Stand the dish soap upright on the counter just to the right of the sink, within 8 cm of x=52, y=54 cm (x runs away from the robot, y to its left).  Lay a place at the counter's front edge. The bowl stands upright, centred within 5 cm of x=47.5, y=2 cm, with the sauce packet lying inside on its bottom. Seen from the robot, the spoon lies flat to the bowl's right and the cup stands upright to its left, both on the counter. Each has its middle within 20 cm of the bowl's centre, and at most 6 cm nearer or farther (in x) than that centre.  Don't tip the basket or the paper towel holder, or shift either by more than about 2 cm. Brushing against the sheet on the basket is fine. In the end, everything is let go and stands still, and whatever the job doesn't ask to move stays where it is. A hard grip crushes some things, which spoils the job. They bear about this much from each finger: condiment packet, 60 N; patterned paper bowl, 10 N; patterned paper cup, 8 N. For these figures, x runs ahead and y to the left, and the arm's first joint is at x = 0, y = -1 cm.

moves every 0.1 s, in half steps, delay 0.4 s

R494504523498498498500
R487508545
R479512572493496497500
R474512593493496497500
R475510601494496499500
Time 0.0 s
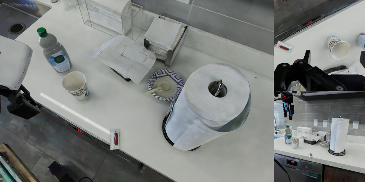C561 R438594300492598520443479580089e368533194

R476506607494496501500
R477506609494496501500
R477506611492496501500
R475506613492496501500
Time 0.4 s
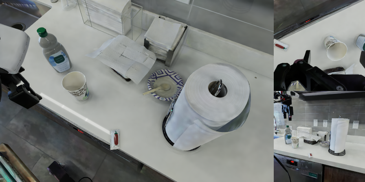C561 R435596308495598517440483578089e370531197

R475506613492496501500
R477506613494496499500
R479506613492496499500
R479508613491496497500
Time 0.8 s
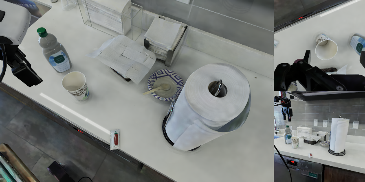C561 R431599321496599513437487577089e376526206

R483508610491496495500
R483508612491496495500
R483508612491494493500
R485508612491494495500
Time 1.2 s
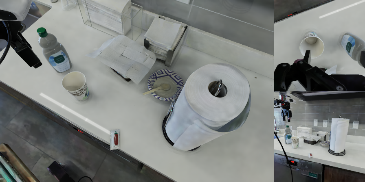C561 R426601335495599510435489575089e382523218

R485508608491496495500
R487506597491498495500
R491504582491498497500
R492502568491498497500
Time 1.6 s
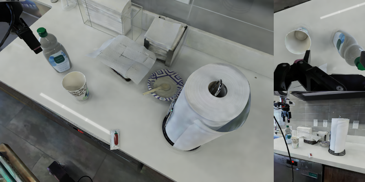C561 R422603348497600506432494573089e389522230

R496498551493500497500
R498494541493500497500
R497492533493500497500
R498492529493500497500
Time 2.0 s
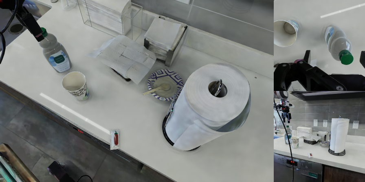C561 R419605361498600503430496571089e396522241

R498492527493502497500
R498494525495502497500
R500494524
R501494520
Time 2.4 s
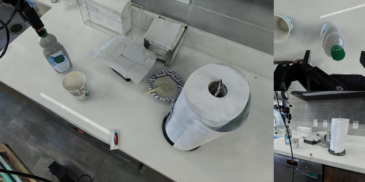C561 R418606367498600502429497570089e399524247

R502494514
R504492510495502497500
R503492506495502497500
R503492504495502497500
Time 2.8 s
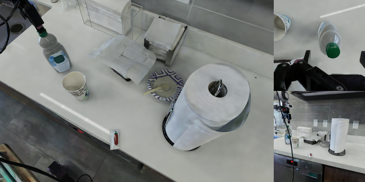C561 R417606370499600502429498570089e401525250

R503492504
R503492504
R503496504
hold
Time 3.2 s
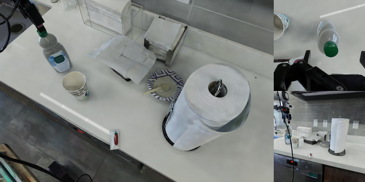C561 R417607371499600502429498570089e402525251

hold
hold
hold
hold
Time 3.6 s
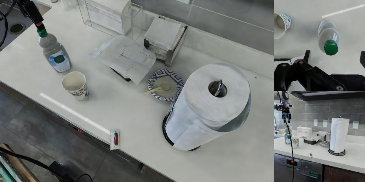C561 R417606371500600500429500571089e402525252

hold
R500520498
R502544498
R504566497
R504580499
R504576501
R504566501
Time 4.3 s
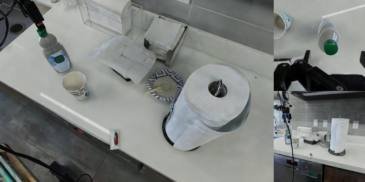C561 R417606371500600499429500571089e403526253

R504552501
R504542501
R504528499
R504526499
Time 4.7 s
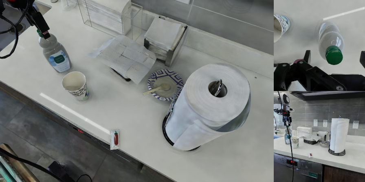C561 R417617371499600497429501571089e404527255

R504524499
R504526501
R504528501
R506528501
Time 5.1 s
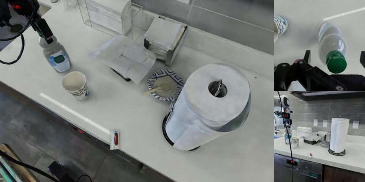C561 R417621371499600497429501571089e405527256

R506526499
R506522499
R506516499506500499460
R506512499506500499460
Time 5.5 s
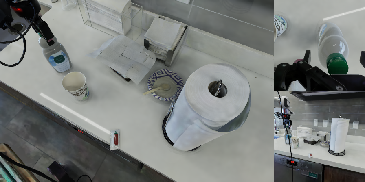C561 R417624371499600498429501571089e405527256

R506510499506500499460
R506510499506500499460
R506510499506500499460
R506508497504500499460
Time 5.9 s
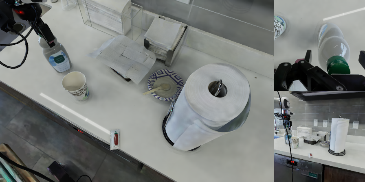C561 R417625371499600498429501570080e405528257

R503512495502500500460
R503512495502500500460
R503512495502500500460
R503510495
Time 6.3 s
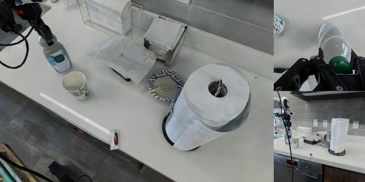C561 R417625372499600499429500571047e405527257

R503510495
R503510495
R503510495
R503510495
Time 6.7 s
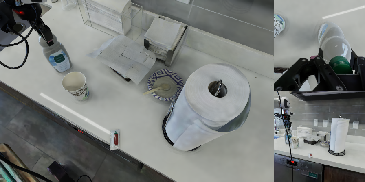C561 R417625372500600499429500571047e405527257

R503510495
R503510495
R503510495
R503510495
R503510495
R503510495
R503510495
R494488503
R485464510
R465460532
R445454551
R432452567
R448458557
R449466561
R449472565
R440472572
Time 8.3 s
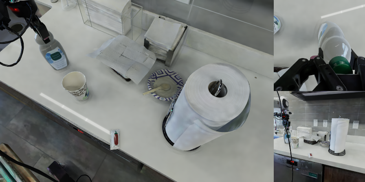C561 R412624375500600501429500570047e404528258

R449474563
R445472565
R444470570
R437468577
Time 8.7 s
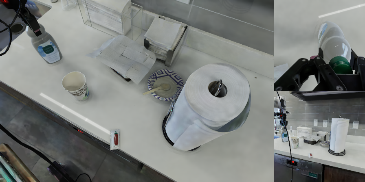C561 R404622382500600501429500570047e405531264

R447470565
R446474567
R447476565
R449476565
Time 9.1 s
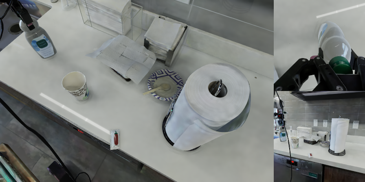C561 R395622390500600501429500570047e405535271

R453476560
R471476545
R482482537
R491488530
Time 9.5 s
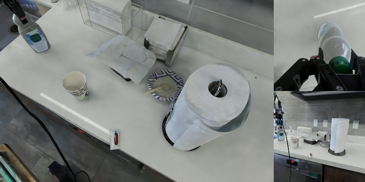C561 R386623399500600500428500570047e403541279

R494490525
R493490521
R493488517
R492492515
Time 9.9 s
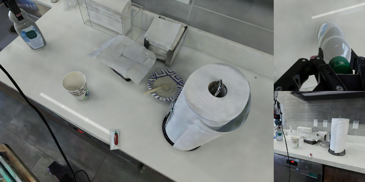C561 R380624404500600500428500570047e402547286

R496496511
R497502509
R499506508
R499506506
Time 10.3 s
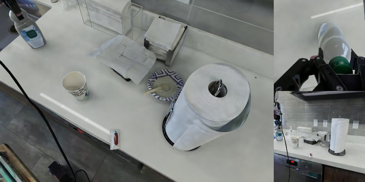C561 R379625407500600501429499570047e401549288

R499506506
R499506506
R499506506
R499506506
R499506506
R499506506
R499506506
R499506504
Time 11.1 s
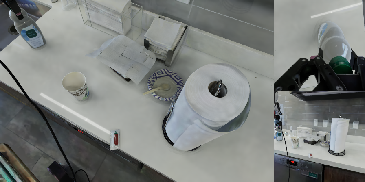C561 R378625407500600501429499570047e401550288

R501506504498502500540
R501506504498502500540
R501506504498502500540
R501502504498500500533
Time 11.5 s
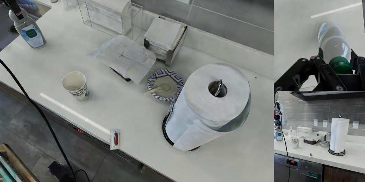C561 R378625407500600501429499570047e400550289

R501494504500500500523
R500488502500500500513
R502488500
R501492496
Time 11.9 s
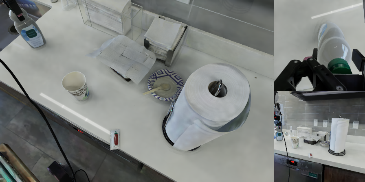C561 R378627408500600500429500571070e400551289

R501496496
R501500496
hold
hold
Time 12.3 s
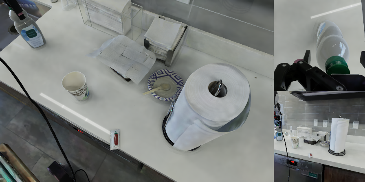C561 R378626409499600500429499571089e400552290

hold
hold
R500472498
R500444498
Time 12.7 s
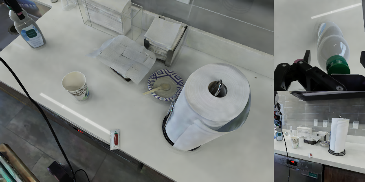C561 R378626408500600500429500571089e400552290

R507402495500502500466
R515372490500504500466
R538398474500506500469
R557438461502508502480
R571478448501508504490
R557502449499506504500
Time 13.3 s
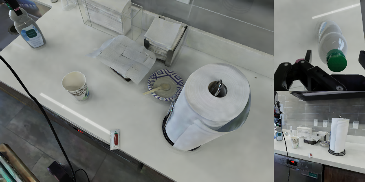C561 R379618408500600499430501572080e400551289

R558514444499504506500
R560520442501504506500
R565522435503504506500
R553518441503504506500
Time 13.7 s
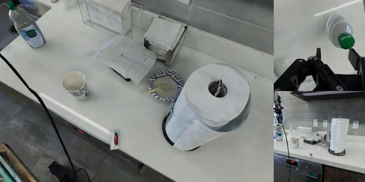C561 R388608405502600499434502575054e401547286

R557518438505504505500
R561518438505504505500
R569520437505504505500
R556518445505504505500
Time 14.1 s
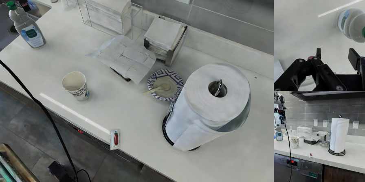C561 R398610399502600498437503577054e405542280

R558518446505504505500
R560520446505504505500
R568520445505506505500
R555518453505504505500
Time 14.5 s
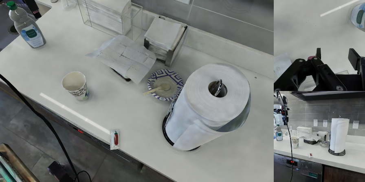C561 R408612393502600498440503580054e407537274

R560516454505504505500
R562518456507504505500
R570518457507506505500
R557516461507504505500
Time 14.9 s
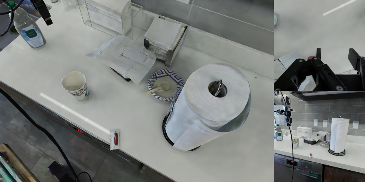C561 R419615387502600497443503582054e408534269

R559516460507504505500
R561516462507504505500
R570518459507506505500
R557516465507504507500
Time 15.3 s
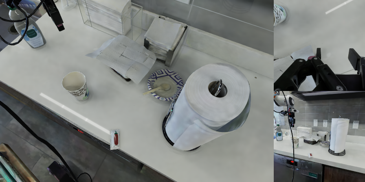C561 R431617382502600497446504584054e410533266

R559516464507506507500
R561516464507506505500
R569518461507506505500
R556514467507504505500
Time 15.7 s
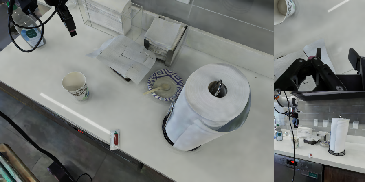C561 R442619378502600497449504586054e412532264

R558516467507504505500
R562516468509506505500
R570520467509506505500
R556518471509504505500
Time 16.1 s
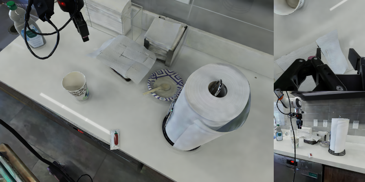C561 R454621373502600497452504588054e414532263

R558520473507504507500
R563522474507506507500
R573526474507506507500
R560524482509504505500
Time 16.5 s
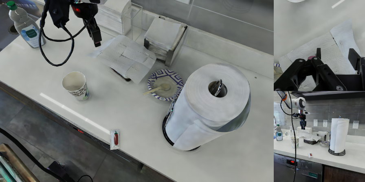C561 R466623368502600497456504590054e417532262

R564524484509504505500
R569522485509506505500
R576522482509506505500
R565518490509504505500
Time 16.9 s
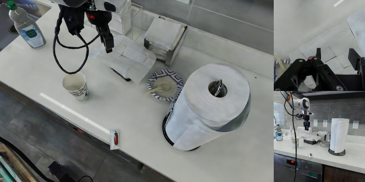C561 R476625363502600496459504591054e419533261

R569518491509504507500
R573520490509506507500
R583520487509506505500
R569518491509506505500
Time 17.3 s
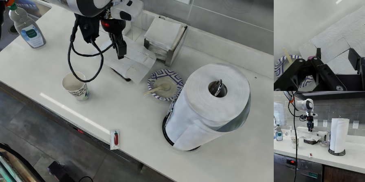C561 R486627359502600496463504593054e422534261

R571520491509506505500
R574520492509506505500
R583520489509506505500
R570518493509504505500
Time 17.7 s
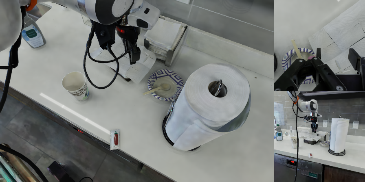C561 R498629354502600496466504594054e426536262

R573522490509504507500
R575526488509506507500
R583528485509506507500
R569524489507506505500
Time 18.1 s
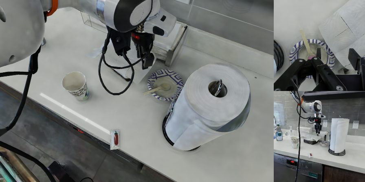C561 R509631351502600496470504595054e431539263

R562538492507506505500
R550546496507504505500
R544550499507504507500
R542548499509504505500
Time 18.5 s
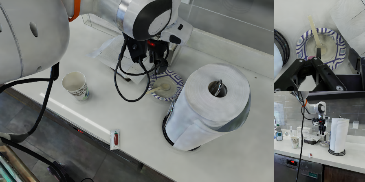C561 R520635347502600497474503596054e436543264

R537538502509502505500
R529534506511502502500
R520528511511500502500
R516526512511500502500
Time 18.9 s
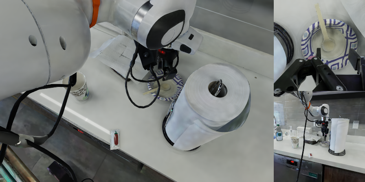C561 R527641344501600496477504597054e440547266

R512524512511500502500
R512524510511500502500
R513524508511500502500
R513524508511500502500
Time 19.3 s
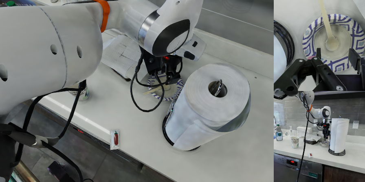C561 R530645343500600496478504597054e443550267

R511518508511500502500
R511512508511498502500
R509508509511498502500
R509504509511498502500
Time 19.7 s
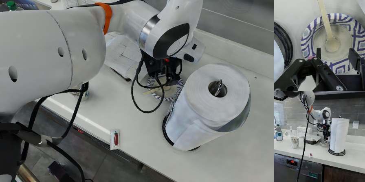C561 R530648343500600496478504597054e444551268

R509504509511500502500
R509504509511500502500
R509504505508500501500
R505504503
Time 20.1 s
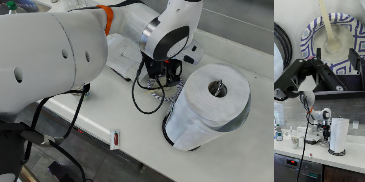C561 R531650343500600496478504597054e444552268

R500504502
R496502503
R494500503
R494500501
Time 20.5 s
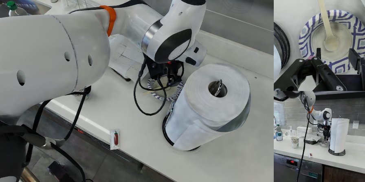C561 R532650344499600499478501597054e445552268

R496500501
hold
hold
R497500496
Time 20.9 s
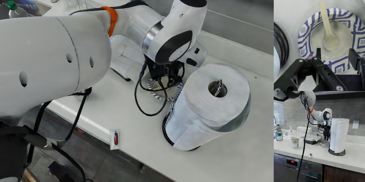C561 R532650345499600500478500597054e445552267

R497500496
R497500496
hold
hold
hold
R500498498
R500496498
R500496498
R500496498
R500496498
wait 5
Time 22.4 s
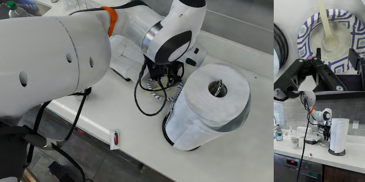C561 R532650345499600500477499597054e445552267

R500524500
R500548500
R502564502
R505576503
R507570507
R509560507
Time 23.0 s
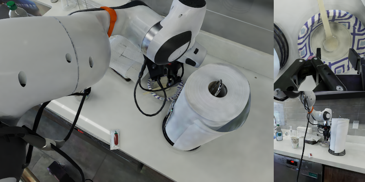C561 R532651344499600500477500597054e445552267

R511544508
R511534508
R511526508
R511522508
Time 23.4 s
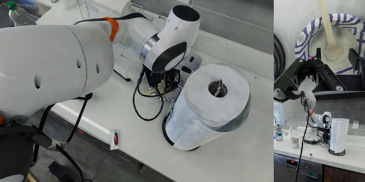C561 R531660344499600500477500597054e446554268

R499518504500506498500
R486514500500514498500
R462512490500526498500
R443506483500534498500
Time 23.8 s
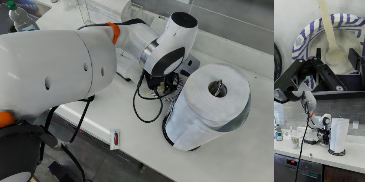C561 R531664344499600500477500597054e447555269

R426498469500542498500
R419492458500546498500
R418490442500538500500
R423490433500530500500
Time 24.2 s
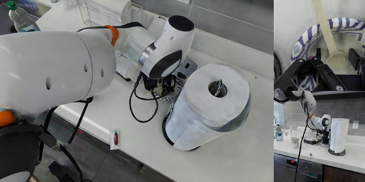C561 R527667343499600500487499599054e445553268

R433492421500520500500
R442492416502512500500
R444492416502508500500
R441492420
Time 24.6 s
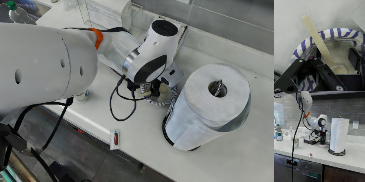C561 R516667337499600500505500600054e439546265

R431492434502500500500
R423490447502496500500
R415490465502488500500
R409490478504480497500
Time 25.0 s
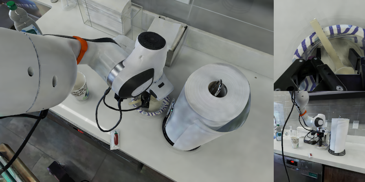C561 R509667327499600499509501600054e433539260

R407490490504476497500
R406492495502474498500
R411490500502472498500
R421490502502474498500
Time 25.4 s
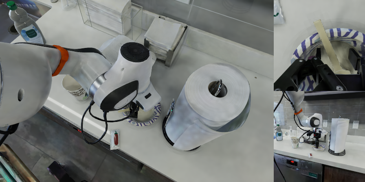C561 R496667318499600499507501600054e426532254

R444490503502478498500
R456492505500482498500
R466492505500484498500
R473494506501484496500
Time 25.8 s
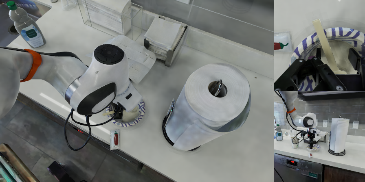C561 R483667318498600500497500600054e420529251

R477494508501486496500
R485494506501488496500
R489492508500488498500
R491492507500488498500
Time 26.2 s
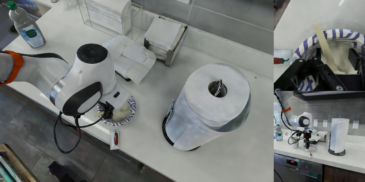C561 R474666318498600500489500599054e415527248

R491494509500488498500
R489494508500488498500
R493494509499490496500
R499494508499492496500
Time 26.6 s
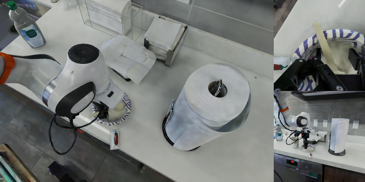C561 R470666318498600500486500599054e414526247

R505494507501494496500
R509494507502494498500
R509494509
R509494509
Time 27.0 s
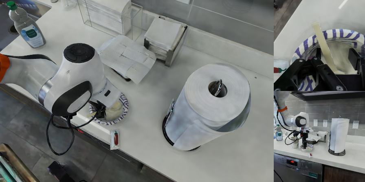C561 R468666318498600499483500599054e413525247

R509494509
R509496507
R507498505
R507498505
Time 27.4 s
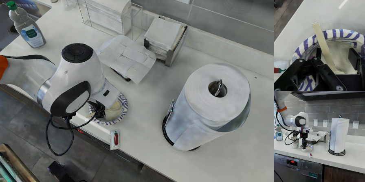C561 R467666318499600500482500598054e412525247

R507500503
R505502503
hold
hold
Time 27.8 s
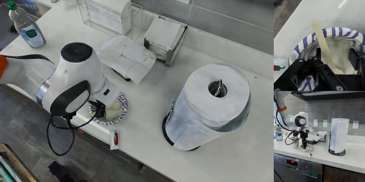C561 R468665319499600500480500598054e412525246

R500504500
R500504500
R500504500
hold
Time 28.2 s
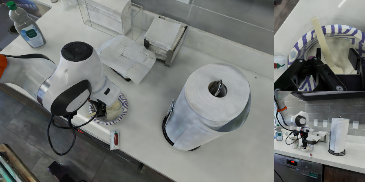C561 R468665319500600501480499598054e412525246

hold
hold
hold
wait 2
R499494494498488500485
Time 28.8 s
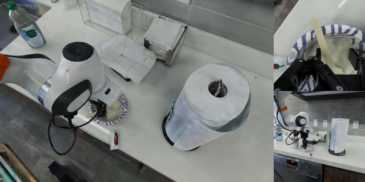C561 R468665320500600500480500598054e412525247

R501492492498474500485
R502488488500462500489
R504486485500458500500
R505486481500456500500
R505484479500456500500
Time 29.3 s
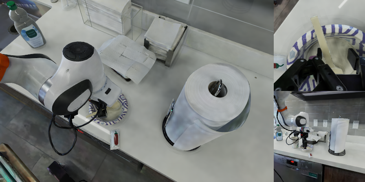C561 R468665319500600500477500597046e413526247

R503484481502468500461
R500486486502482500461
R498488488502492500465
R494488489502496500475
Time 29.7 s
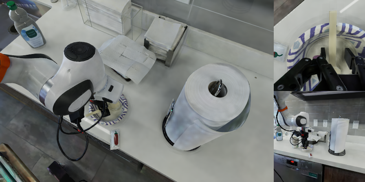C561 R469665318499600499457500590040e413525247

R494490489502498500485
R494490489502500500488
R494490489500500500488
R492494489500500500488
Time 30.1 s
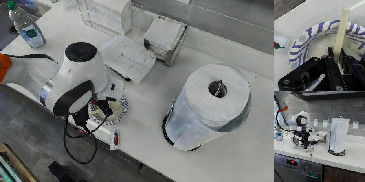C561 R470665318500600499448500585014e412525246

R493496495
R494500499
R496502501
hold
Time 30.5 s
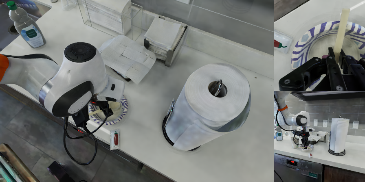C561 R470663317500600499447500585013e412525245

hold
R503502504
R503502504
R503502504
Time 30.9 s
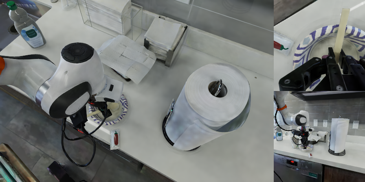C561 R469663316500600499447500585013e411524244

R501502504
R501502504
R501502504
R503502504
R503502504
R503502504
R503502504
R503502504
R503502504
R503502504
R503502504
R503502504
R503500504
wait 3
R502478500
R502454498
R527434482505490495490
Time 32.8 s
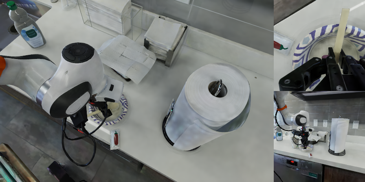C561 R470663316500600499447500585013e411525245

R547416464509476491490
R564430445511468490490
R571450434511466490490
R562474433509468491490
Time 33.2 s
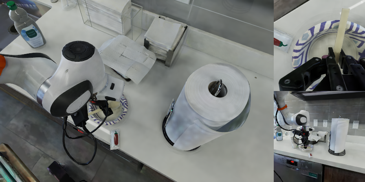C561 R471661318501600501447500585013e411524244

R561490436511468490490
R562498442512466488490
R560498446512466488490
R562508446512466488490
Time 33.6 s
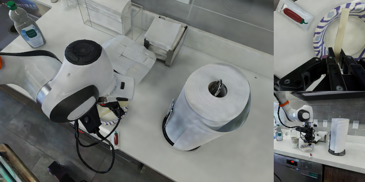C561 R483652313506600507437499577013e408523239

R561520450510466488490
R556528457510468488490
R536526470507476491490
R519534481503482493490
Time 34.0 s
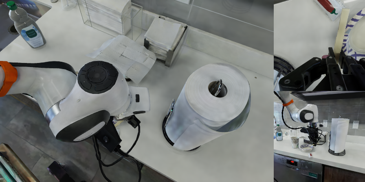C561 R494652305510599514426498567013e410523237

R509536491501488494490
R505538493501490496490
R501536494499492496490
R499532496500492498490
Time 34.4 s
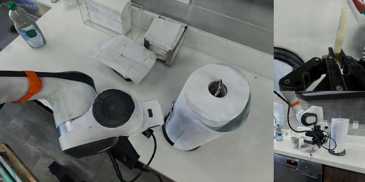C561 R503655299512597520418498558013e413524238

R500524498500492498490
R498520500502492498490
R498518502502494498490
R496518503500494498490
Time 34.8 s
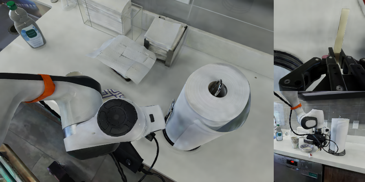C561 R504660297513597521417499556013e417525241

R496518503
R499512504
R499506504
R499500504
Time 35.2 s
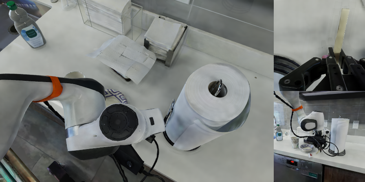C561 R504664297513597521416499555013e419526243

R501498504
R501496504
R501496504
R499498504
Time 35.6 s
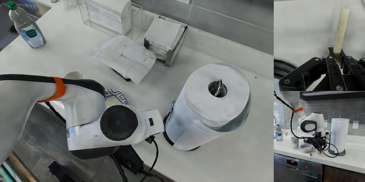C561 R504666297513597521416499555013e420527244

R499498504
hold
hold
hold
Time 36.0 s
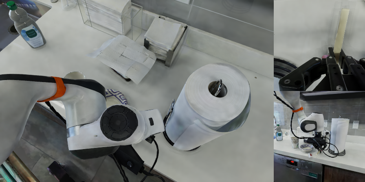C561 R504665297513597521416500554013e420527244

hold
R498500500500500500514
R500500498500500500512
R500500498500500500512
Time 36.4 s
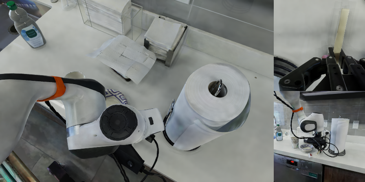C561 R504665297513597521415500553013e420527244

hold
hold
hold
hold
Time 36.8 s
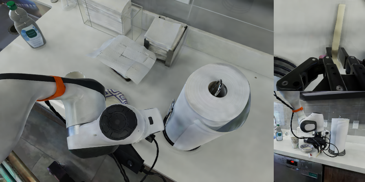C561 R504665298513597521415500553025e420527244

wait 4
R497476496
R493454497
R479440493494486501532
R462434488486472504532
R440448479481464509528
R429462473479462509519
R422480466477460508509
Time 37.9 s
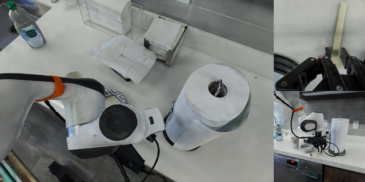C561 R505663298514597522414501552026e419526243

R421492462475456508500
R438496467481468505500
R444496468483470505500
R449496470483472505500
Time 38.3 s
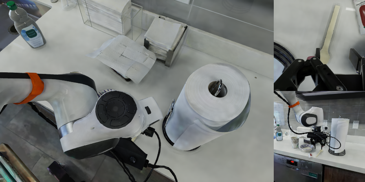C561 R499656297508598517406502535057e413524238

R449496470483472505500
R457494474486478504500
R462494476488482502500
R466494475488484502500
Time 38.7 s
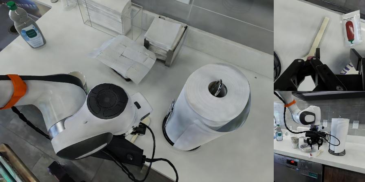C561 R491657294503599509401502517057e409523235

R466494475488484502500
R468494477488486502500
R468492477488486502500
R470492476488488502500
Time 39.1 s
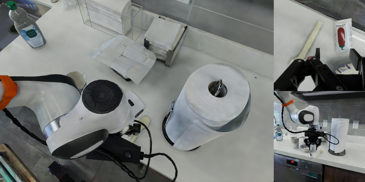C561 R487657293501600506400501509057e408522234

R474492478490490502500
R481492481492494499500
R485492480492496499500
R487492482492496499500
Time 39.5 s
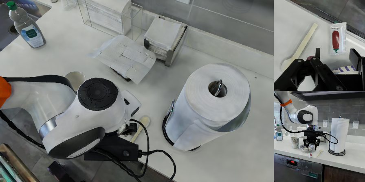C561 R484657292500600504400500502057e407522233

R489494481494498499500
R489494483494498501500
R490494485
R494494489
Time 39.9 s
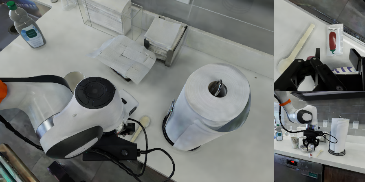C561 R483657291500600503400500500057e406522232

R499496492
R501498496
hold
hold
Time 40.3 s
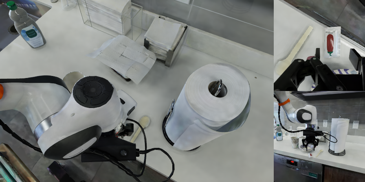C561 R481656290499600501400499498057e405522232

hold
hold
hold
hold
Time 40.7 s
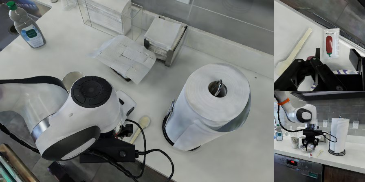C561 R481656289500600500400500498057e404522231

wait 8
R500522502500494500500
R502536502500490500500
R503536504500488498500
R505540505502488498500
R505538505502488498500
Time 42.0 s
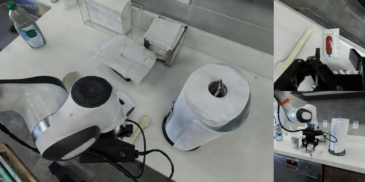C561 R481656289499600500400499499057e405522231

R505534505504488497500
R505530507504490497500
R505526507503492495500
R505522507506492497500
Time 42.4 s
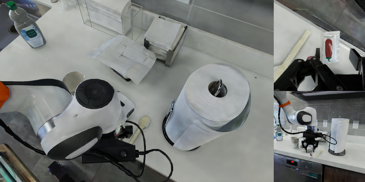C561 R481661288498600498400498497057e407522234

R503520508506492497500
R503518508506494497500
R503516508506496497500
R501514508506496497500
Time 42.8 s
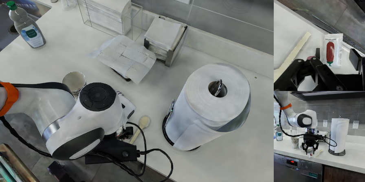C561 R481665288498600498400498494057e410523236

R501510508506496497500
R501506508506496497500
R501504508506496497460
R501502508506496497460
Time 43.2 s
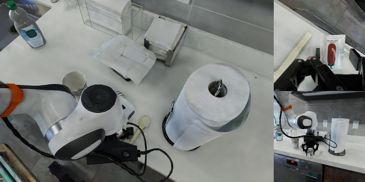C561 R481667288499600497400498493057e412523238

R499502506504496499460
R494500501504496499460
R494502501504496499465
R494502499504496499466
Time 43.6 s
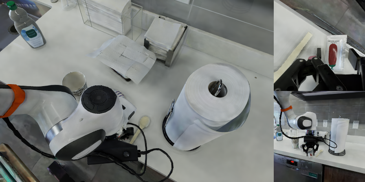C561 R482668289499600498400499493048e412524238

R494502499504498499466
R494502499
R494502499
R494502499
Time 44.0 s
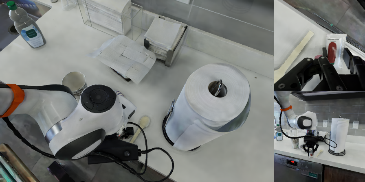C561 R482667289500600498400500493035e412523238

R494502499
R494502499
R494502499
R494502499
R494502499
R494502499
R494502499
R494502499
R494502499
R494478499
R494454501
R487424522
R480398542
R474412567
R471438584
R470466590
R470490594
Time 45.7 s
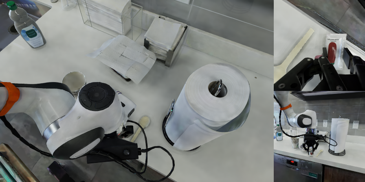C561 R482663290500600499400500492034e410523236

R474500595
R478508591
R487508569499504506490
R492520552499504506490
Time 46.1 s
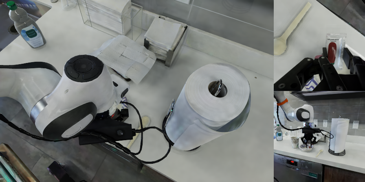C561 R478654302502600500400502490034e405522235

R496528537499504504490
R495532531499504504490
R497532531
R499528533
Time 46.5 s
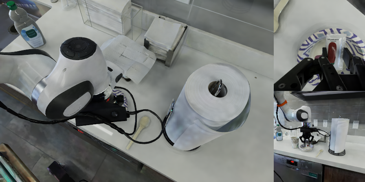C561 R475655313502600500401502490034e408523239

R503520530
R504518524
R503516522
R503518518
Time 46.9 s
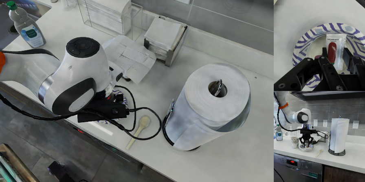C561 R473659315500600498401500490034e411524243

R503518518
R503514518
R502508516
R502502516
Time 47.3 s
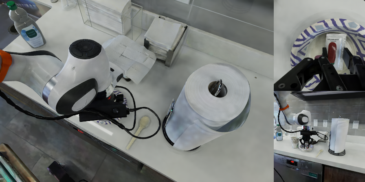C561 R473662316500600498401500490034e413525246

R502498516
R502498516
R502498516
R502498514
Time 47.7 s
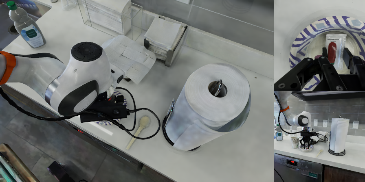C561 R473665317500600498401500490034e414526247

R502500510
R501500506
hold
hold
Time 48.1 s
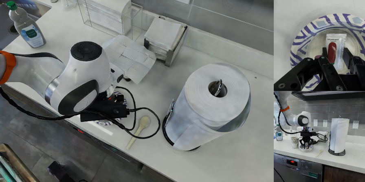C561 R473664318500600499400500490034e414526247

hold
hold
hold
R500500498500500500515
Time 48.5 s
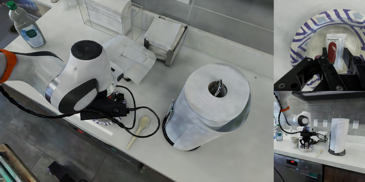C561 R473664319500600499400500491034e414526248

R500500500500500500515
R500500500500500500515
R500500500500500500507
hold
hold
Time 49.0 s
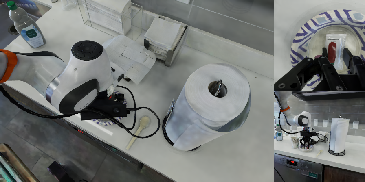C561 R474664319500600499400500492041e414526248

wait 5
R500478500
R500458500
R498422498500500500540
R495392493498500502540
R490368489498500502537
R488356488498500502528
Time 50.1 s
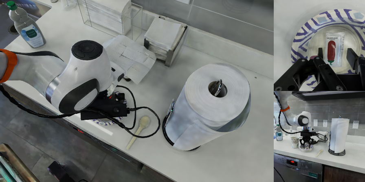C561 R474663320501600500400501492048e413526247

R488370486498498502518
R485386484498498502508
R485428484
R487462484
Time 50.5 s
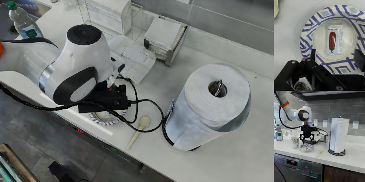C561 R475651321501600501400501492076e409524243

R489484483494498503500
R490494485494498503500
R492496485494498503500
R494494489
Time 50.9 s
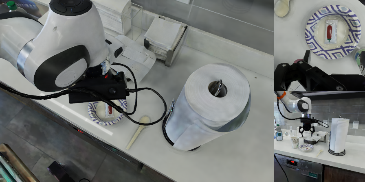C561 R475635321502600502400502492089e404522236

R497492492
R499492494
R501494496
R502498498
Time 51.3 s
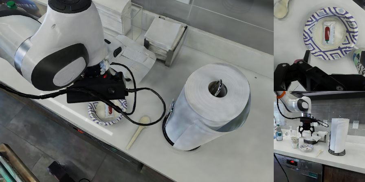C561 R474635320500600500400500492089e403522235

hold
hold
hold
hold
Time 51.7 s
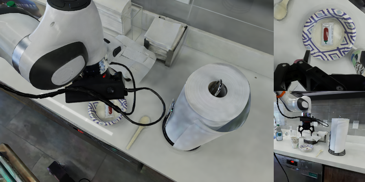C561 R473634319500600500400500492089e403522235

hold
hold
hold
hold
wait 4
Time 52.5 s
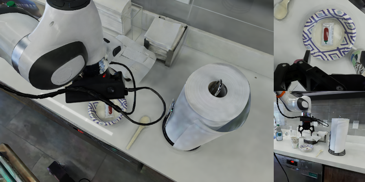C561 R473634319500600500400500491089e403522234

hold
hold
hold
hold
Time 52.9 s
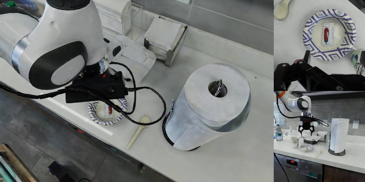C561 R474634319500600499400500491089e403522234

hold
hold
hold
hold
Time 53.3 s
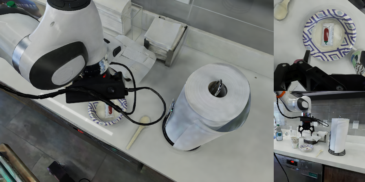C561 R474634319500600499400500491089e403522235

done
